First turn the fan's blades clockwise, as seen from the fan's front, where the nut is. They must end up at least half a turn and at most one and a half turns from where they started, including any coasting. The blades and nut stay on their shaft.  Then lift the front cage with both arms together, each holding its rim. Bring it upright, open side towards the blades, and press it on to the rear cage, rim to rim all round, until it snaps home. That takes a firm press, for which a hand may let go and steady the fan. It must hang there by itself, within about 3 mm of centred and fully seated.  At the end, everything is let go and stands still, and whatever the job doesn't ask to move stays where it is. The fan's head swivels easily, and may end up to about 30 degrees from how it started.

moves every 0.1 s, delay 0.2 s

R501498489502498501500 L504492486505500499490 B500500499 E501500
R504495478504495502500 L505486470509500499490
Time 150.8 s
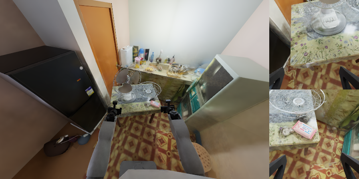C546 R588681364508560580599485502089e580655210 L450686361496561579599511496089e454655206 E500544

R506497465504493503490 L509485453511501498480
R510500458504493502491 L509491446510500497486
R508501471502496500500 L503496462507500498493
R505502471502496501495 L504491464508500499487
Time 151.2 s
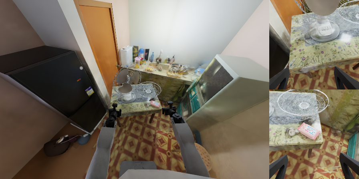C546 R590679352498555584599490508079e584654200 L456677346500547588600508496064e455653192 E500544

R502496484503497501495 L501491477506500500486
R502495475504495502500 L504486466508500499492
R506497467504493503494 L507486455511500498487
R509497458504492503494 L510480444514500497487
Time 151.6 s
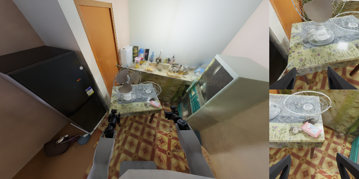C546 R589678347493551585599493513074e588652190 L458672339502538593600507496050e457649177 E500544

R508499456504493502491 L511484439513500497479e506470435
R505498457505492503495 L512481440514500497486e504467438
R504497457505492503491 L513478439515500497479e502464440
R506498457504493502494 L512478439515500497487e501461443
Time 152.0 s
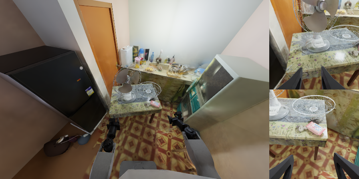C546 R592675332481544588597498522062e593647176 L462663320504518598600503496023e458641159 E500544

R504498463503493502493 L510483445513501498484e500464451
R502498469503494502500 L509486452510501498491e498467460
R501499482502497501500 L503496472504500499500
R500499492 L499502490
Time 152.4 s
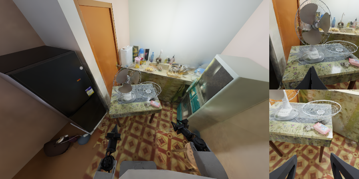C546 R594674318472538588595501530053e596641164 L467654301505498600600499495000e459631143 E500544

R499498499 L497501500
R498498499 L497501501
R498498499 L497501500
R498498499 L497501500
R499499500 L497501500
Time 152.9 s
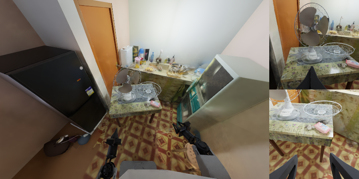C546 R595674316472537588595501530053e597639161 L468654298505498600600498495000e459627138 E500544

hold
hold
B504497502
B508495504
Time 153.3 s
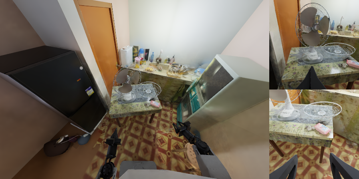C546 R595674316471537588595500531053e597639161 L467654298504498600600498496000e459627139 E500544

B512492505
B515490505
B516489506
B517489507
B517489507
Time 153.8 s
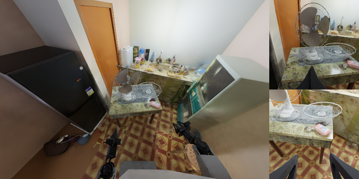C545 R595674317472537588595500531053e598640162 L468655299505498600600498495000e459628140 E500544

B517489506
B517489506
B517489506
B517489506
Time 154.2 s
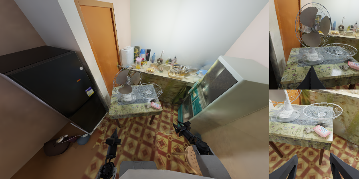C546 R596675318471537588595500531053e599641162 L469655300504498600600498496000e461628140 E500544

B517489507
B516489507
B516488506
B516488506
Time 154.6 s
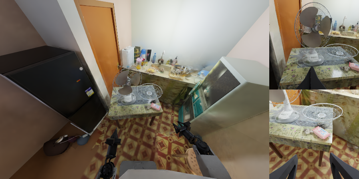C546 R597676317471537588595500531053e601642162 L470656298504498600600498496000e462629139 E500544

B517488506
B517489506
B517489507
B517489507
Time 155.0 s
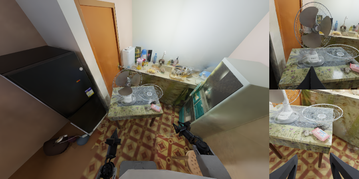C545 R594672318472537588595500530053e596638163 L467653301505498600600498495000e458626141 E500544

B517489506
B517489506
B517489506
B516489507
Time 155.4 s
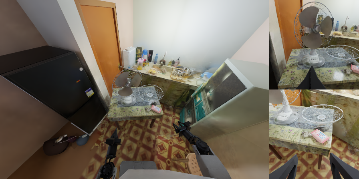C545 R596673319471537588595500531053e598639164 L468653301504498600600498496000e460626141 E500544

B516489507
B516489507
B516489506
B517488506
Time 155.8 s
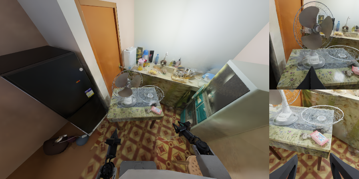C545 R595674320471537588595500531053e598640165 L468655302504498600600498496000e460628142 E500544

B517488506
B517488506
B517489506
B517489506
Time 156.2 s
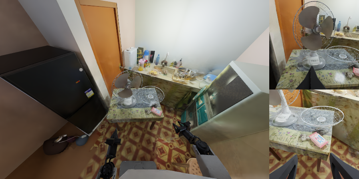C545 R594674320471537588595500531053e597639164 L467654301504498600600498496000e459627141 E500544

B516489507
B516489507
B516489506
B517489506
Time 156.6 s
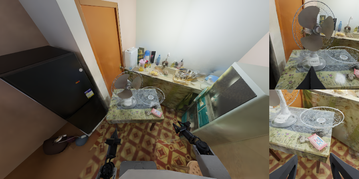C545 R597675320471537588595500531053e600641164 L470655301504498600600498496000e462628141 E500544

B517489506
B517488506
B517488507
B517488507
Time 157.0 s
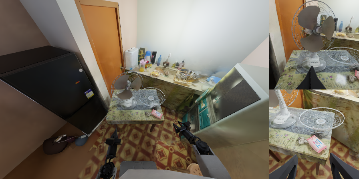C545 R594673318471537588595500531053e597639163 L467654299504498600600498496000e459627140 E500544

B517489507
B516489506
B516489506
B516489506
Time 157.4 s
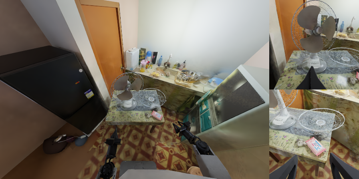C546 R593674318472537588595500531053e595640163 L466655301505498600600498495000e457628141 E500544

B516489506
B517489506
B517489507
B517488507
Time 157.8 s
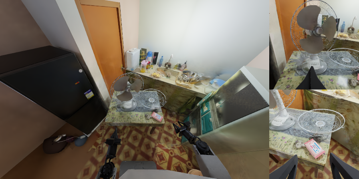C545 R594674318471537588595500531053e597640162 L467655299504498600600498496000e459628140 E500544

B517488506
B516488506
B516489506
B516489506
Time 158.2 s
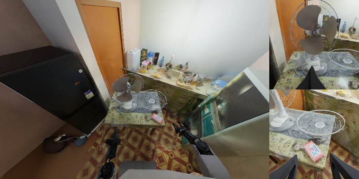C546 R594674318471537588595500531053e597640163 L467654300504498600600498496000e458627140 E500544

B517489507
B517489507
B517489506
B517488506
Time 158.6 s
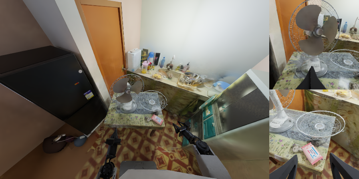C545 R592674317471537588595500532053e596640162 L465655298503498600600498497000e458628138 E500544

B516488506
B516488506
B516489507
B517489507
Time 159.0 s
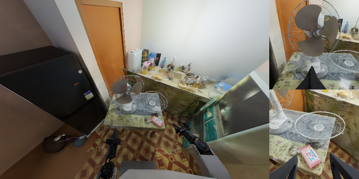C545 R591672318471537588595500531053e594638163 L464653300504498600600498496000e456626141 E500544

B517489507
B517489506
B517488506
B516488506
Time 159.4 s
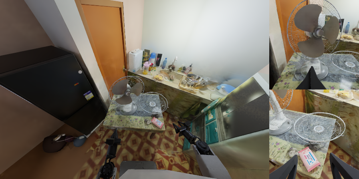C545 R594674320471537588595500531053e597640165 L467655302504498600600498496000e459628142 E500544

B516488506
B516489506
B516489507
B517489507
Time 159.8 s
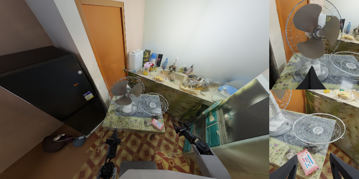C545 R593675318471537588595500531053e596640162 L465655299504498600600498496000e458628139 E500544

B517489506
B517489506
B517489506
B516488506
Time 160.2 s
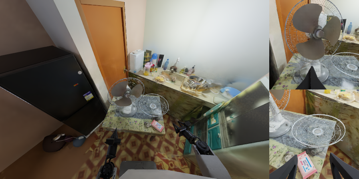C545 R595675319471537588595500531053e597641163 L468656301504498600600498496000e459629141 E500544

B516488507
B516488507
B516489507
B517489506
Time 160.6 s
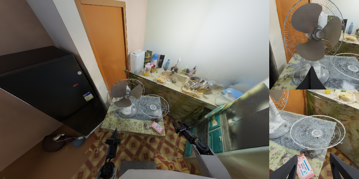C546 R595676318470537588595500532053e599642163 L468657299503498600600498497000e461630139 E500544

B517489506
B517489506
B517488506
B516488507
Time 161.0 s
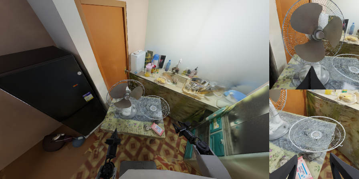C545 R598673320471537588595500531053e601638164 L470653301504498600600498496000e462626142 E500544

B516488507
B516488506
B516489506
B517489506
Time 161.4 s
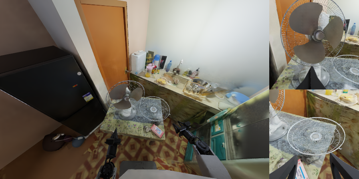C545 R596673319471537588595500532053e600639164 L469653300503498600600498497000e462626140 E500544

B517489506
B517489507
B516488507
B516488507
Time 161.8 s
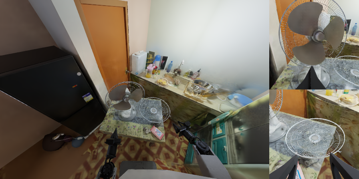C546 R593674318471537588595500531053e595640163 L465655300504498600600498496000e457628141 E500544

B516488506
B516489506
B517489506
B517489506
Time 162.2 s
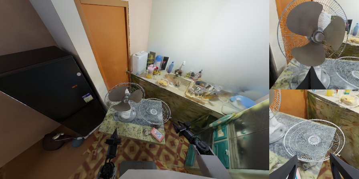C545 R594673319471537588595500532053e598638163 L467653300504498600600498496000e460626140 E500544

B517489506
B516488506
B516488507
B516488507
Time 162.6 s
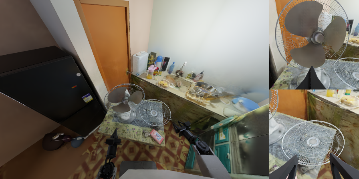C546 R600675320471537588595500531053e603641164 L472656302504498600600498496000e464629142 E500544

B516488507
B517489506
B517489506
B517489506
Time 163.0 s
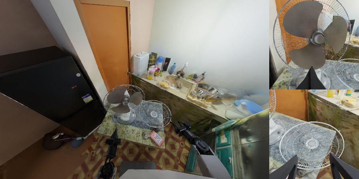C545 R595672316472537589595500530053e597638160 L467653298505498600600498495000e458626138 E500544

B516489506
B516488507
B512491505
B508494503
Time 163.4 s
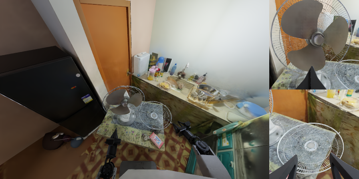C545 R594673316471537588595500531053e596639160 L466654297504498600600498496000e458627137 E500544

B504496501
hold
hold
hold
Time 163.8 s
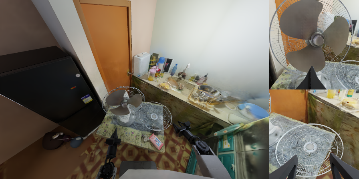C545 R594673319471537588595500532053e598639164 L466653300503498600600498497000e459627141 E500544

hold
L497504515498499500500
L494508529496498501500
L491509545495497501500
L490508551495496500500
L490509553495496499500
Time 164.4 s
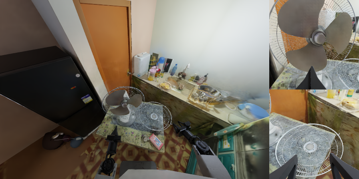C545 R593673319471537588595500532053e597639164 L464657311501505600600500499000e460634150 E500544

L490509553495496499500e499529550
L489509552495496500500e496526550
L490509552495497500500
L490507553497498500500
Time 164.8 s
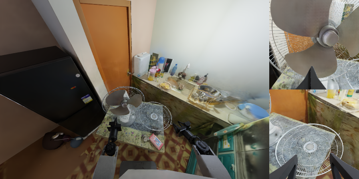C545 R593673319471537588595500532053e597639164 L460662331495514599600499505000e461645169 E500544

L489506553498498500500
L489504546
L491502539
L493502530
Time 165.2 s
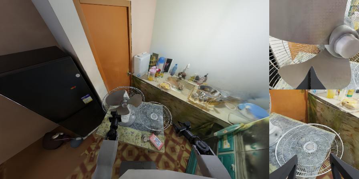C545 R593673319471537588595500532053e597639164 L456665348493517598600500507000e460651184 E500544

L494504524
L496503517
L497502513
L498493508
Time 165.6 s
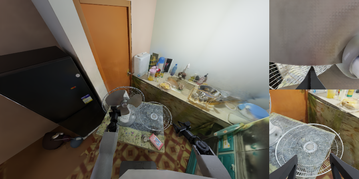C545 R593673319471537588595500532053e597639164 L454667357492517598600500508000e460653194 E500544

L498487505
L500478504
L503470505
L511461509
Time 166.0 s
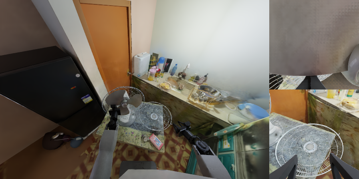C545 R593673319471537588595500532053e597639164 L453664359493519598600500508000e460653197 E500544

L519457512
L533461515e508502519
L544464517e513502522
L553480517
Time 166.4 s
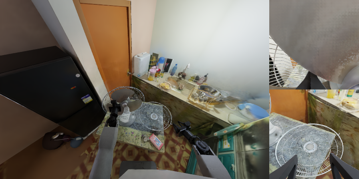C545 R593673319471537588595500532053e597639164 L458650363492518598600501508000e462654201 E500544

L552492515
L551512512
L548526509e511500511
L538541504e500500506
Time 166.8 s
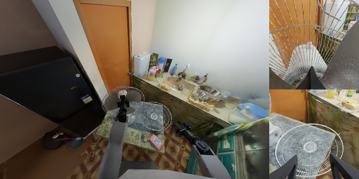C545 R593673319471537588595500532053e597639164 L481647369493517598600500507000e468654208 E500544

L529549501
L506554497
L497556493
L485551488e479501493
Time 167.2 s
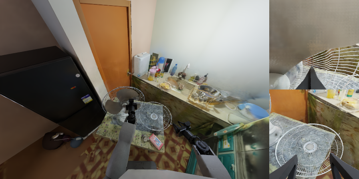C545 R593673319471537588595500532053e597639164 L491663369494517598600499507000e470654209 E500544

L473548485e473501490
L460537484
L456528484
L461515486
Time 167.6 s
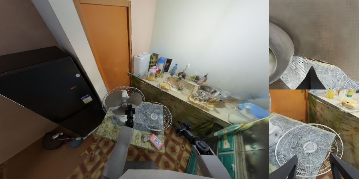C545 R593673319471537588595500532053e597639164 L482679366493516598600499507000e463654207 E500544

L466507488
L473498491
L478495493
L486495495
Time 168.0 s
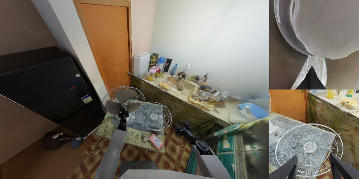C545 R593673319471537588595500532053e597639164 L468683361492517598600500508000e456654202 E500544

L490497496
L497499493
L501500490
L507499474
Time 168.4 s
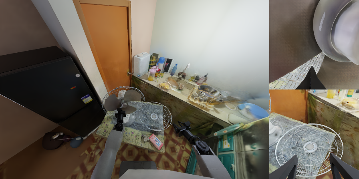C545 R593673319471537588595500532053e597639164 L463680360492516598600500508000e453653199 E500544

L510497460
L508501468
L505507483
L500504498
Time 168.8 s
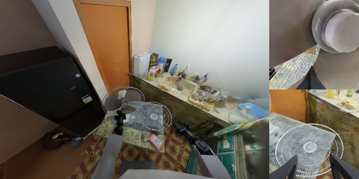C545 R593673319471537588595500532053e597639164 L467680349494517598600499507000e453652192 E500544

L498498502
L498497502
L499498501
hold
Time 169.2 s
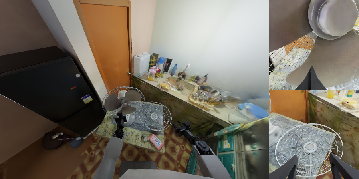C545 R593673319471537588595500532053e598639164 L467680349494518598600499507000e452652189 E500544

hold
R503507501502497493500 L514506492502505506514
R505514503505494486500 L527513483505510512507
R507520504507492480500 L539521475507515516509
R509523505507492478500 L541530469506517518500
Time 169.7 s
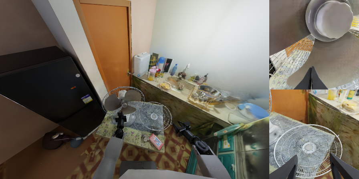C545 R593675320470536588593490536053e600638165 L472679348498511599600508501008e450651189 E500544

R508522506508491477500 L541530467506517520510
R510522507508491477500 L540528469506517520508
R510522507508491478500 L540526471507517519511
R509522507508492478500 L540525472507516519508
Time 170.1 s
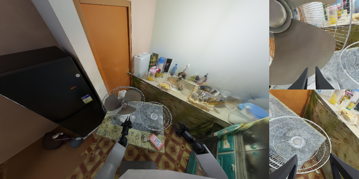C545 R597685322471536589577453543053e609637168 L492690334523503597590538478017e442650187 E500544

R509521507508492478500 L537524478508516519510
R508521507508491478500 L536521485508517519507
R509521507508491477500 L531521494508517519509
R510522508508492477500 L528521499508516519507
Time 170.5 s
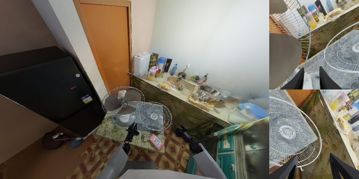C545 R600694324472534590552427544053e615636173 L509699324545502589568564464029e438650191 E500544

R510522508508491478500 L527521502509516519509
R509521508508491478500 L527519502509516519506
R510521508508492477500 L528520501508517519508
R511521508508492477500 L528521501508517519506
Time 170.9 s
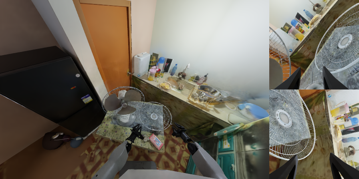C545 R602702325472533590524411540053e619636178 L519706324562506579543582461037e435650200 E500544

R511522508508492478500 L528521502508517519509
R512521509508492477500 L528521502508517519507
R511517509507494480500 L524517503507514516507
R509513508506495484500 L520515503506511514500
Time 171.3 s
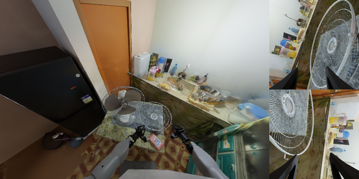C545 R605711327471532590489405530053e622636185 L532715322577516562510593465047e434651212 E500544

R507506506504497491500 L511508503503506508500
R504502504501499497500 L504504501501502503500
R503499502
R501499502 L500502498
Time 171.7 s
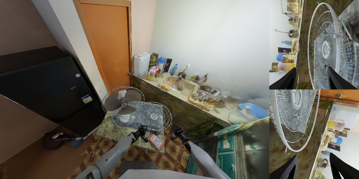C545 R607716329471532590474407525053e624637189 L536718324580522556494595471051e435651219 E500544

R501499502 L500503497
R501499502 L501502497
L501502498
L500501498
L500501498
hold
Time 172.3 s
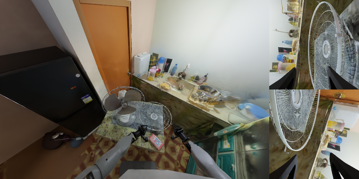C545 R607715329471531590474406524053e624637190 L536718324580523556494595470051e435651219 E500544

hold
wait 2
R502518503 L507518503
R504536506 L513537506
R506548509 L519549506
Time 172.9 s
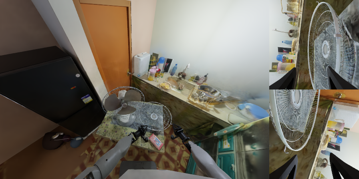C545 R607716329470530591474406523053e623638192 L536721324579522556494595470051e438651221 E500544

R501547511 L522542511
R496529511 L517522513
R496510510 L513504512
R494499506 L508494507
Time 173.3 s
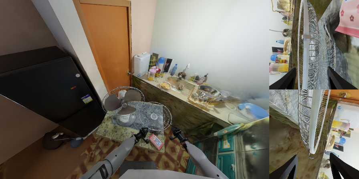C545 R610735332472533590473407525053e618642201 L542739325579525556493595469051e450653227 E500544

L500499504
L498501502
R499501498 L499500501
R499501499 L500498502
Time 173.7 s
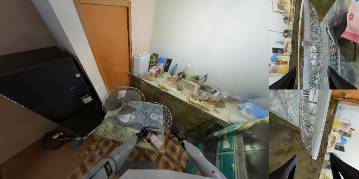C545 R608734334471531591474406524053e616644204 L545738326579523556494595469051e454653230 E500544

R499501499 L499499502
hold
hold
hold
hold
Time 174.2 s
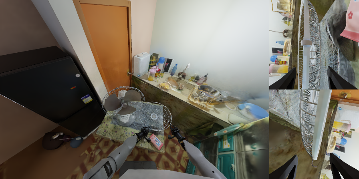C545 R608734334471531590474406524053e616644204 L545737327580523556494595470051e454653230 E500544

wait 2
R496502508 L504497501
R493504516 L508495502
R493506523 L514501507
R490507525 L518507510
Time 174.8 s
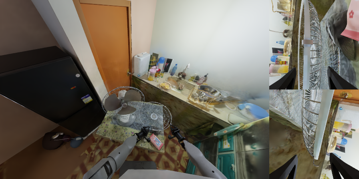C545 R610736335472532590473407525053e615644207 L545737327580523556494595470051e455653231 E500544

R490508521 L518508512
R493508517 L518504510
R496507511 L513503507
R497505508 L508505504
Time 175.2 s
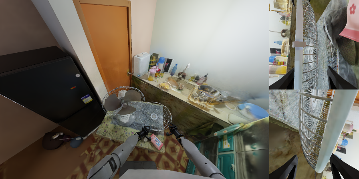C545 R606739343472531591474407524053e611646215 L550740331579523556494595470051e461652235 E500544

R497502505500500500460 L505503501500500500460
R498500503500500500460 L502502500500500500460
R498499501500500500462 L501500499500500500463
R499502499499501501469 L500497501499499497470
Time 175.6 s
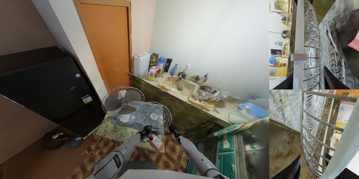C545 R606739345471530591473407523033e610647218 L553742331580524555491595470031e466651238 E500544

R500502500499501501469 L501497500499499498470
R500501500500501501469 L501497500499499498470
hold
L500498501
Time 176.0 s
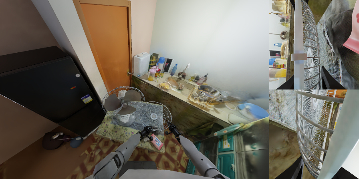C545 R605739345471531591473407523032e610647218 L553742331580525555491595470031e466651238 E500544

L500498501
L500498501
L500497501
L500497501
L500498501
L500498501
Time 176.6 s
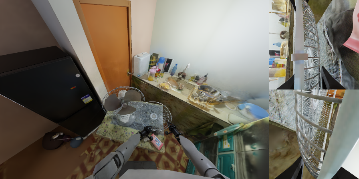C545 R605739345472530591473406523032e610647217 L553742331580525555492595469031e464652237 E500544

L500498501
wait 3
L501498501
R502494499499499500490 L502492499
R503488497498499500490 L504486498499500499490
R506478493496499500490 L508473494498499499490
R509469491496498501490 L511463493498499500490
R510458486495497501490 L511455489496498500490
R506468492497498500490 L507464492
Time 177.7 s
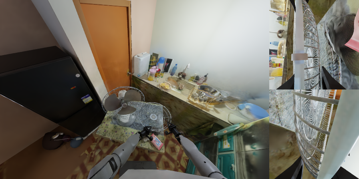C545 R605735342471538588474409531033e614645212 L552737328579529554492592462031e458653232 E500544

R501464490496497500490 L501460491497498500490
R500477494497499501490 L499473495497498501490
R495468488496497501490 L498460489495497500490
R495463483490497501490 L495455482490496502490
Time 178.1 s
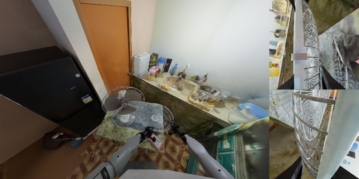C545 R606724338468547582474412540033e625638201 L553723322578535552492588453031e448653219 E500544

R490452480488496500490 L493441479488495501490
R490451479488495500490 L492441477487495500490
R490453480488496501490 L491443480487495501490
R489453483488496501490 L489443482487495502490
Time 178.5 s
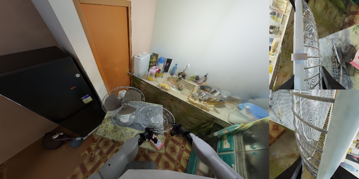C545 R603711330465561571473421555033e633632194 L551708313576545547494577437031e440652210 E500544

R483454487488497501490 L484444487488495502490
R477456491489497501490 L478446492488495502490
R471455494489497501490 L472447496488495502490
R469456495488497500490 L468447498487495503490
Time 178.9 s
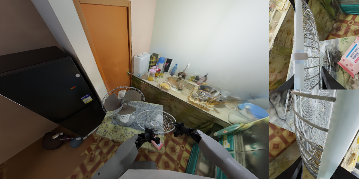C545 R595694322460575552471436571033e643623193 L545685304574556538496560420031e432650203 E500544

R469456498488497500490 L468447499488495503490
R469456502489497500490 L468448502489495503490
R468458501489497501490 L468450502488494503490
R467458501488497501490 L467450502487495504490
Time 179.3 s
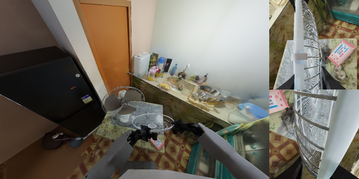C545 R584681319458583536468450580033e645622198 L535668301572563529499543410031e426648203 E500544

R466457502488498500490 L466449504487495504490
R467458504489498500490 L464449506487495504490
R478471506494499500490 L477468507494496504490
R481477509495499500490 L476471511493496504490
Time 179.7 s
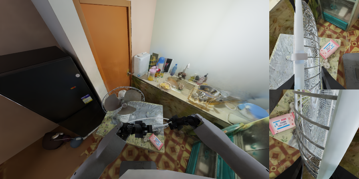C545 R571667316455588515465467588033e645623210 L523650299570569517502522403031e420646208 E500544

R484484505495500499490 L483484508494496503490e503501513
R474476506491499500490 L475474511491495504490e500499522
R474475515491499499490 L474472519491495504490
R471475518490499500490e488502553 L472472523489495503490
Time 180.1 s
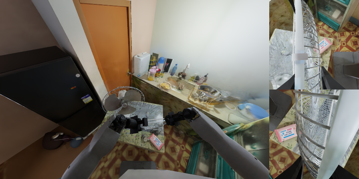C545 R563659316454589502462479590032e641626223 L515640301569572509504509400030e417644218 E500544

R470475526492499500490e489496557 L471474530492494503490
R480481519494500499490e498490544 L480484520495494503490
R479482520493500498490e496489546 L479486521494494504490
R476481520491500499490 L476483522491495504490e476480533
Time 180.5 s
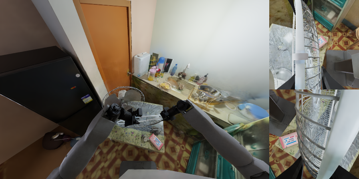C545 R554654321453588492460486591032e637627236 L507632307568573503505500400030e413641228 E500544

R473478520491500500490e488490549 L472479525490495504490e474476538
R468477523492500501490e486488550 L469478528492495504490
R471478521491499500490e485477547 L470480527491494504490
R474477523490499499490e480470545 L475482527489493503490e503476517
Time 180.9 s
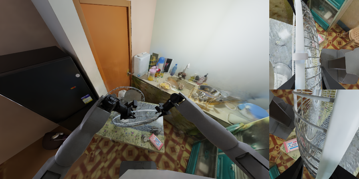C545 R543648326452585478457499590032e633622253 L497623314567574495507487401030e408635238 E500544

R482482518494500498490e489471532 L484487519492494503490
R480478517495501500490 L481482519493495504490
R476478516492501500490 L476482521492496503490
R481484511494501500490e491477526 L481488517493497502490
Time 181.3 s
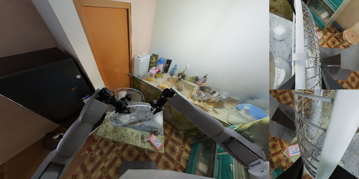C545 R536650329453583470456508589032e627621261 L490624318567574490509479403030e405635241 E500544

R488488506e502481516 L489494509497497503490
R498489502 L499498502499497503490
R503494500 L502500501498497502490
R501496500 L499502501498497503490
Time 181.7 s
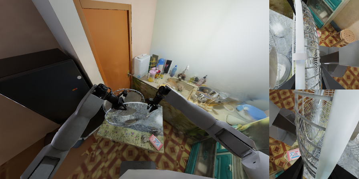C545 R533648334453581465455512588032e626617269 L487622324567573487509474404030e402629247 E500544

R500497500 L499502501498497503490
R500497500 L499502502499498503490
R500497500 L499501503500498502490
R500498501 L498500503
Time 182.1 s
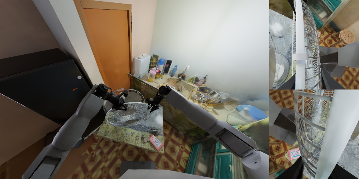C545 R534648333453581465455513588032e626617269 L487622324566573486509473404030e403629247 E500544

R499498501 L498501502
R499498500 L499501502
R499498500 L499500502
R499498500 L499500502
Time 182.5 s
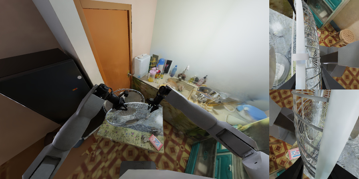C545 R534648333454581465456513589032e626617269 L487622324566574486510473404030e403629247 E500544

R499498500 L499500502
R499498500
R499498500
R493498510 L492500510499497501490
R487498520 L485500520498495502490
R481496530e484483531 L480499530498496501490
R478493534e483477536 L478496535499497500490
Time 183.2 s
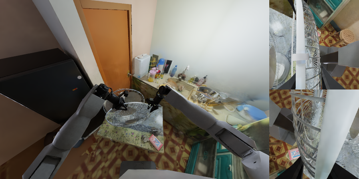C545 R532650336453581464457515589033e624615272 L486623326566574486511472405030e402628249 E500544

R485489529e489477530 L483495527e485478516
R485491528500498500490 L484494529498498501490e483473521
R485494527498498501490 L483494532497498501490
R484495525497497501490e479482527 L481496533497498501490
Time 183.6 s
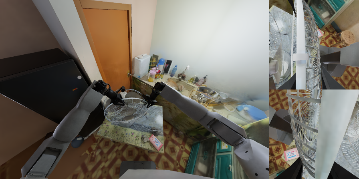C545 R527649346454581463458517589033e618610282 L481623336566573485513469406030e400623255 E500544

R489494522498498501490e486477525 L486496528498499501490e490476520
R495491521498498501490 L491496524498499501490e487473519
R493492517498498501490 L490493522499498501490
R491492513 L489495517498499501490
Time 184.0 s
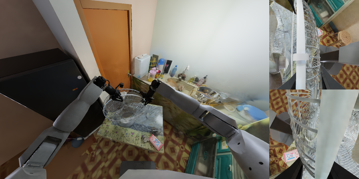C545 R523650354453578458458522588033e612606289 L478623346566573481514463408030e397616262 E500544

R494495510499498501490e495481515 L493498514e491481510
R498496506e502479513 L496499510e488480507
R499490509501498501490 L495496510500499500490
R498489510500498501490 L493494512500499500490
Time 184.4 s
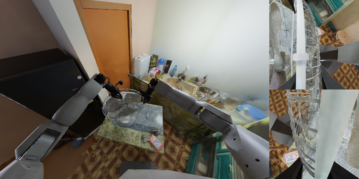C545 R521652357453576454457526587033e608603293 L475624349565573478515459410030e395610267 E500544

R498493509 L495497512499499500490e493482509
R497495507499498501490e495483511 L496499510498499500490e490479508
R496495505e498480511 L493497509
R498487508 L494495508
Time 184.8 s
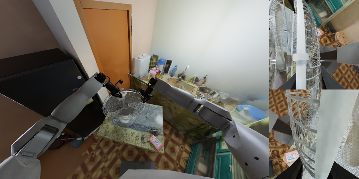C545 R521651359453574452457528586033e607599296 L475623352565572476515457411030e393605269 E500544

R500488506502498501490 L497495506
R500493503 L498499504
R500495502 L498501503
R500495501 L498501503
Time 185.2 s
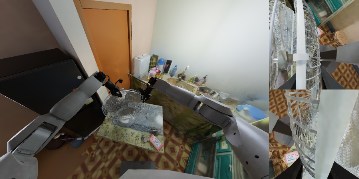C545 R520650360453575453457528586033e607596298 L474622353565572476515457411030e392603270 E500544

R500495501 L498500502
R500495500 L498500502
R500496500 L498500501
R500496499
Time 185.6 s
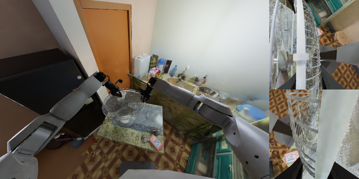C545 R520650361453575453457527586033e607596298 L474622353566572477515457411030e392603270 E500544

R500497499
R500497499
R500497500
R500497499
R500498499
R500498500
R500498500
R500497500
R500498500
R500498500
R500498500
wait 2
R500499499 L499500501
R500500500 L499501501
R500501500499499500490 L499502500500499501490
R499502500e500488506 L499502500e489484500
R499502500e501485507 L499502500500499500490e487480501
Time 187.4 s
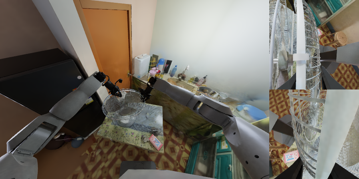C545 R520649361453574452455526585033e607595299 L474622353566571477515457411030e391602270 E500544

R498497502500500500490 L496499502500499501490
R498495502501500500514 L497496503
R500497498501500500513 L498498502
R501498498500501500512 Le492486501
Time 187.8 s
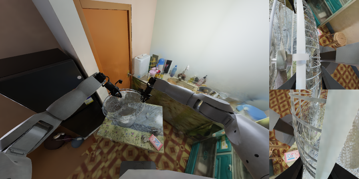C545 R520650361455574451454527584033e607592300 L474622353567571477516456412030e388598271 E500544

R503501500e505487503 Le491482502
R509498505e505482506 L497495501
R515491512502500497500 L499495501
R520485516 L500497501
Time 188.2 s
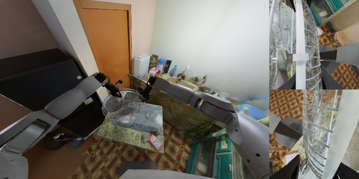C545 R518647360453573450454527584045e608589301 L474624353565572477517456412030e386595271 E500544

R524481518 Le493485501
R524502517500505504507 Le492483501
R522524515499509510507e510509491 L496497501
R525549511497512513514e510524484 L497495501
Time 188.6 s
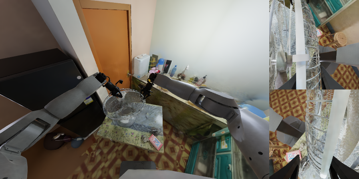C545 R520638365450571451452525584048e608586302 L475624353565572477517456412029e386593271 E500544

R528565509497514512511 L500497499
R524570509497516514518 L502497498e495488501
R522574511497517513513 L502497499e494486502
R521574510496517513519 L500495499
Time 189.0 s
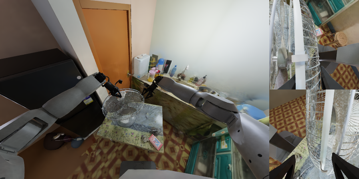C545 R528650371424549457459517590068e607596298 L474624354566572478519456412029e384591272 E500544

R516570507496516514513 L499495499
R511559502496512513514 L501495499
R508551501497510510508 L504496498
R504534500498507503505 L504496498e497490502
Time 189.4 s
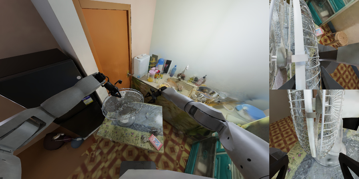C545 R534669374410530469472514595086e600607294 L472624354565573478519456412029e383589272 E500544

R500520499499504498500 L503496498e497491501
R502512498500501497500 L501494499
R508513500500502496500 L501495499
R508513500500502496500 L502498497
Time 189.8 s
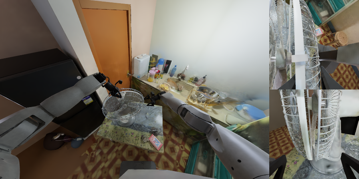C545 R531673374407523471473513596090e591611293 L473624354565573478519457412029e383587272 E500544

R508513499500502496500 L502499496
R506509498499502497500 L502498497
R504505499 L502497498
R504505498 L502497499
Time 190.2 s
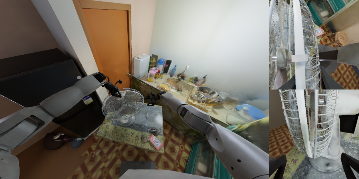C545 R533675376407525474476513596090e591611293 L473624354565573478519456412029e383587272 E500544

R500503498 L502497499
L502497498
L502498499
L502498499
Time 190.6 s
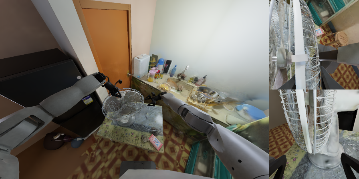C545 R534676375407526474477514596090e592611293 L473624354565573478519457412029e383587272 E500544

L501498499
L501498499
L501498499
L501498499
L501498499
L501498499
L501498499
L500498499
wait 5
R497501499 L503497501
R493503498 L506496502
R487504495 L506496502
R481505494 L502497502
R478505492 L501497503
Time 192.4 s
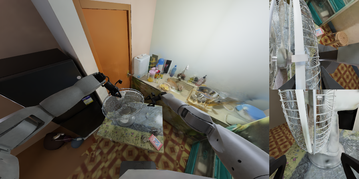C545 R532678375407527475478514597090e591612292 L473624354565573478519457412029e383586273 E500544

R478505493 L500498503e498489504
R480504493 L500498504e498488505
R480503494 L499495506
R484502495 L499497505501500500490
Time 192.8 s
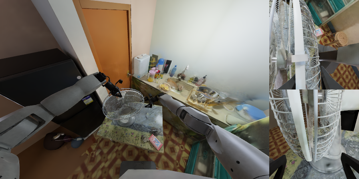C545 R524680372407527475478514597090e590614291 L474624354565573477519456412029e383585273 E500544

R488501496 L499498504
R493500498 L499499504
R497499499 L499498504
R499498500 L499498504e499494502
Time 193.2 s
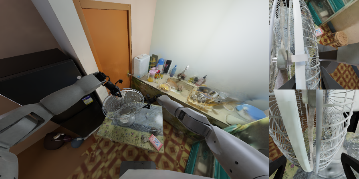C545 R520681371407526475478514596090e589615291 L473624355565572477518456412029e383584274 E500544

R499498500 L498498504
L498498504
L499499503
L500499502
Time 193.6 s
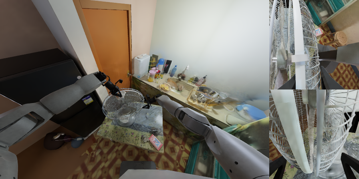C545 R520681371407526474477514596090e589615291 L474624355565572477518456412029e383583274 E500544

hold
hold
R500498500
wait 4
R500499502
R499499503
R497498502
R496496501
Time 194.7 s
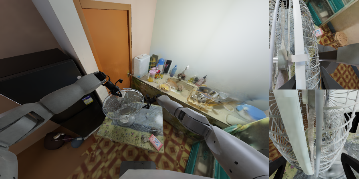C545 R520682371407527475478515596090e589615291 L474623355565572477518456412029e383583275 E500544

R497496501501499500475
R499496501501499500475
R498496503501500500486
R498496503501501501486
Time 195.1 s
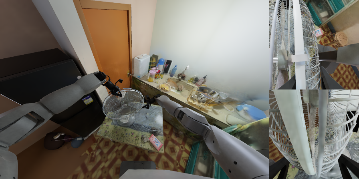C545 R520682370407527473476515596079e588615291 L474623355565572477518456412029e383583275 E500544

R498496503501501501487
R499497503
R499498503
R499498502
R497497502
R498498502
R498498501
R498498501
R499498502
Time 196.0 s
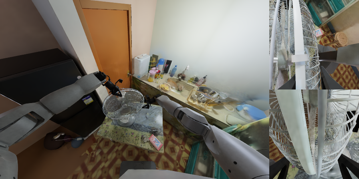C545 R520682370407527473476515596079e587615291 L474623355565572477518456412029e383583274 E500544

R500499502
R499498501
R499498501
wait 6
L500498497500501500514
L501497495500501500514
L501495495500500499513
L500495495496499498505
L496489496496499498500e495488500
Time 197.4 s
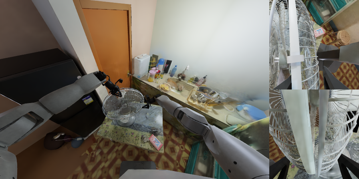C545 R519682371407527473477514596078e587615291 L473623356564574480518460410039e382582274 E500544

L491484498495500498500e494484500
L483473502496499498500
L478466506497498498500
L473477500501497493512
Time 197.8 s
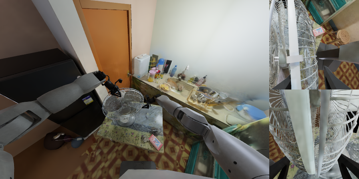C545 R519682370407527473476514596078e587615291 L471621357564574479517460410040e380579273 E500544

L474493490503497488512
L467510483504494485521
L462523478505494485515
L464523479506494484523
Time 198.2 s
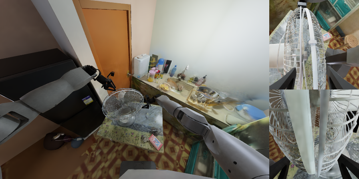C545 R519682370407527473476514596078e587615291 L456614362574567498520475405061e373576264 E500544

L476516481501497489516
L478517482501497489509
L481514486504497487511
L480517485504496486511
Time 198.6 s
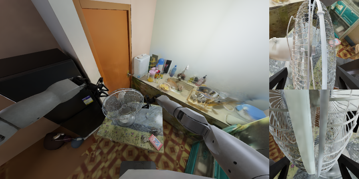C545 R519682370407527473476514596078e587615291 L444620360581558510523484404079e367577251 E500544

L486519483498499493506
L496509486495500496500
L504499490494502497500
L508495491495502496500
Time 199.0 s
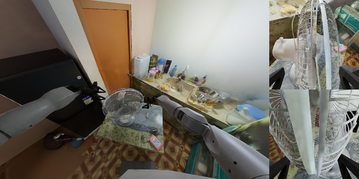C545 R519682371407527473476514596078e587615291 L437626359585549518527490404088e365577245 E500544

L507498490495502497500
L506499490494502497500
L504499493496502498500
L502499496
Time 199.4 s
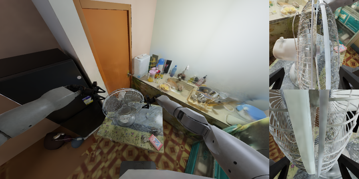C545 R519682371407527473476514596078e587615291 L439624358586548517526488404088e365577245 E500544

L502499497
hold
hold
hold
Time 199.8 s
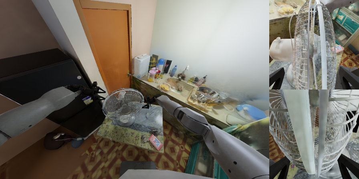C545 R519682371407527473476514596078e587615291 L439624357587547516525486404088e365577245 E500544

L509508498
L517517497
L518518497
L514515498
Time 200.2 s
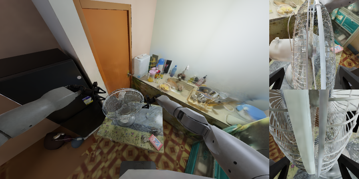C545 R519682371407527473476514596078e587615291 L443627357587547515524485404088e365578246 E500544

L507508501
L500500500500500500500 B500500500
L500500500
hold
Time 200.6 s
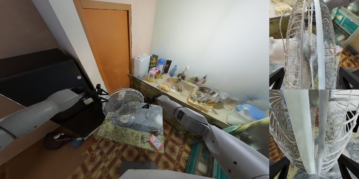C545 R520682371407527473476514596078e587615291 L444629356587547515524485404088e366580246 E500544

hold
L501501501501501500500
L501502502
L503502501
L503502501
L502503501
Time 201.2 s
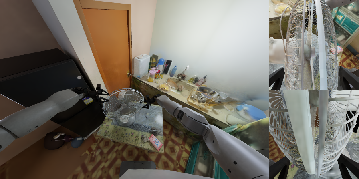C545 R520682371407527473476514596078e587615291 L445630356587546514524485404088e366580247 E500544

L503503500
L503503501501500500488
L502503503501500501488
L502504504501500501483
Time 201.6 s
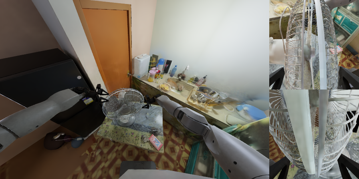C545 R520682371407527473477514596078e587615291 L445630357588546514524485404082e367580247 E500544

L503503503500500500489
L503504504500500501487
L503505502500501501493
L503504501500501501494
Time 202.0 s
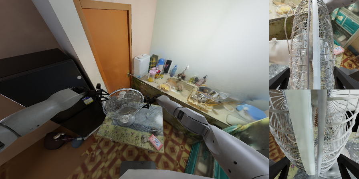C545 R520682371407527474477514596077e587615291 L444630358588546515524485404070e367581248 E500544

L503504501500500501495
L504504501501500501505
L504504501
L503504500
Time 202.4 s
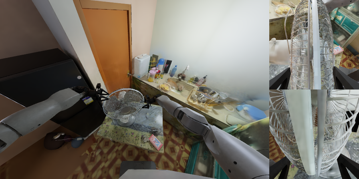C545 R520682371407527474477515596077e587615291 L444630359588546514523485404069e367581249 E500544

L503504500
L503504500
L503504500
L503504500
L503504500
L503504500
L503504500
L503504500
L501502500
R500498499 L500500500
R500498499500500500515 L500501500500500501522
R500498500500500500515 L500500500500500501522
R500498499500499500512 L501500500500500500514
R502500497 L500496501
R503499498 L499496501
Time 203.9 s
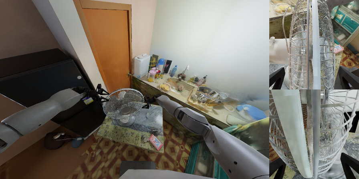C545 R519682371407526474477514596090e588615291 L445631358587547513523485404088e367581249 E500544

R502499499 L498496501
R503499500 L498496501
R503499500 L498496501
R504498501 L497496500
R511496503 L490493499
R517494505 L484490497
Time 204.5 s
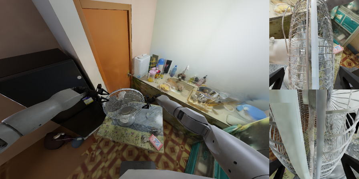C545 R519681371407526473476514596090e587615292 L445631358587547513523485404088e367581248 E500544

R529490510 L471483496
R539487513 L462478494
R546485505 L461477485
R546484495 L465475477
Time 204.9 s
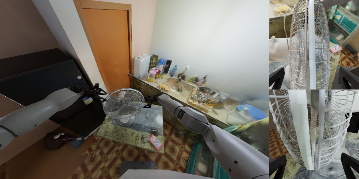C545 R529678373408526472475514596090e593613291 L435626356588546513522485404088e364576244 E500544

R544486480e569496476 L476479466
R541491469e570496469 L486483460
R528496474e549498476 L493493473
R517501483e527499485 L496500488
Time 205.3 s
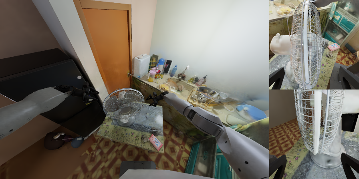C545 R540672370407527474476511596090e605611288 L427617346588546514522486404088e360569236 E500544

R507502493
R498501497
R496499498
R497500499
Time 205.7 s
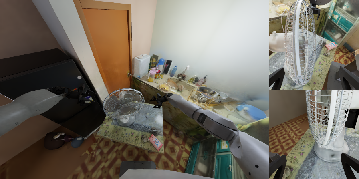C545 R546672366407527474477513596090e615611284 L425616343587546514523485404088e358565231 E500544

R498500499
hold
hold
hold
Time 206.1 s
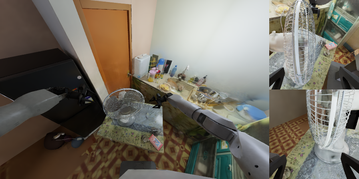C545 R546672366407527474476513596090e614611284 L425617343587546514523485404088e358565231 E500544

hold
hold
hold
hold
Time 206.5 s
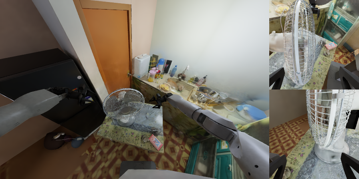C545 R546672366407527474476513596090e614611284 L426617343587546514523485404088e358565231 E500544

hold
hold
hold
hold
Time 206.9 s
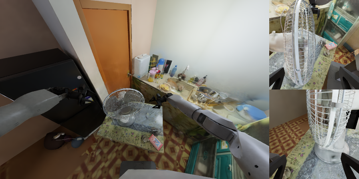C545 R546672366407527474476513596090e614611284 L426617343587546514523485404088e358565231 E500544

hold
hold
hold
hold
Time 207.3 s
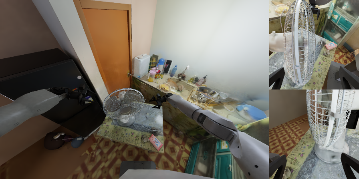C545 R546672366407527474476513596090e614611284 L426617343587546514523485404088e358565231 E500544

hold
hold
hold
hold
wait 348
done
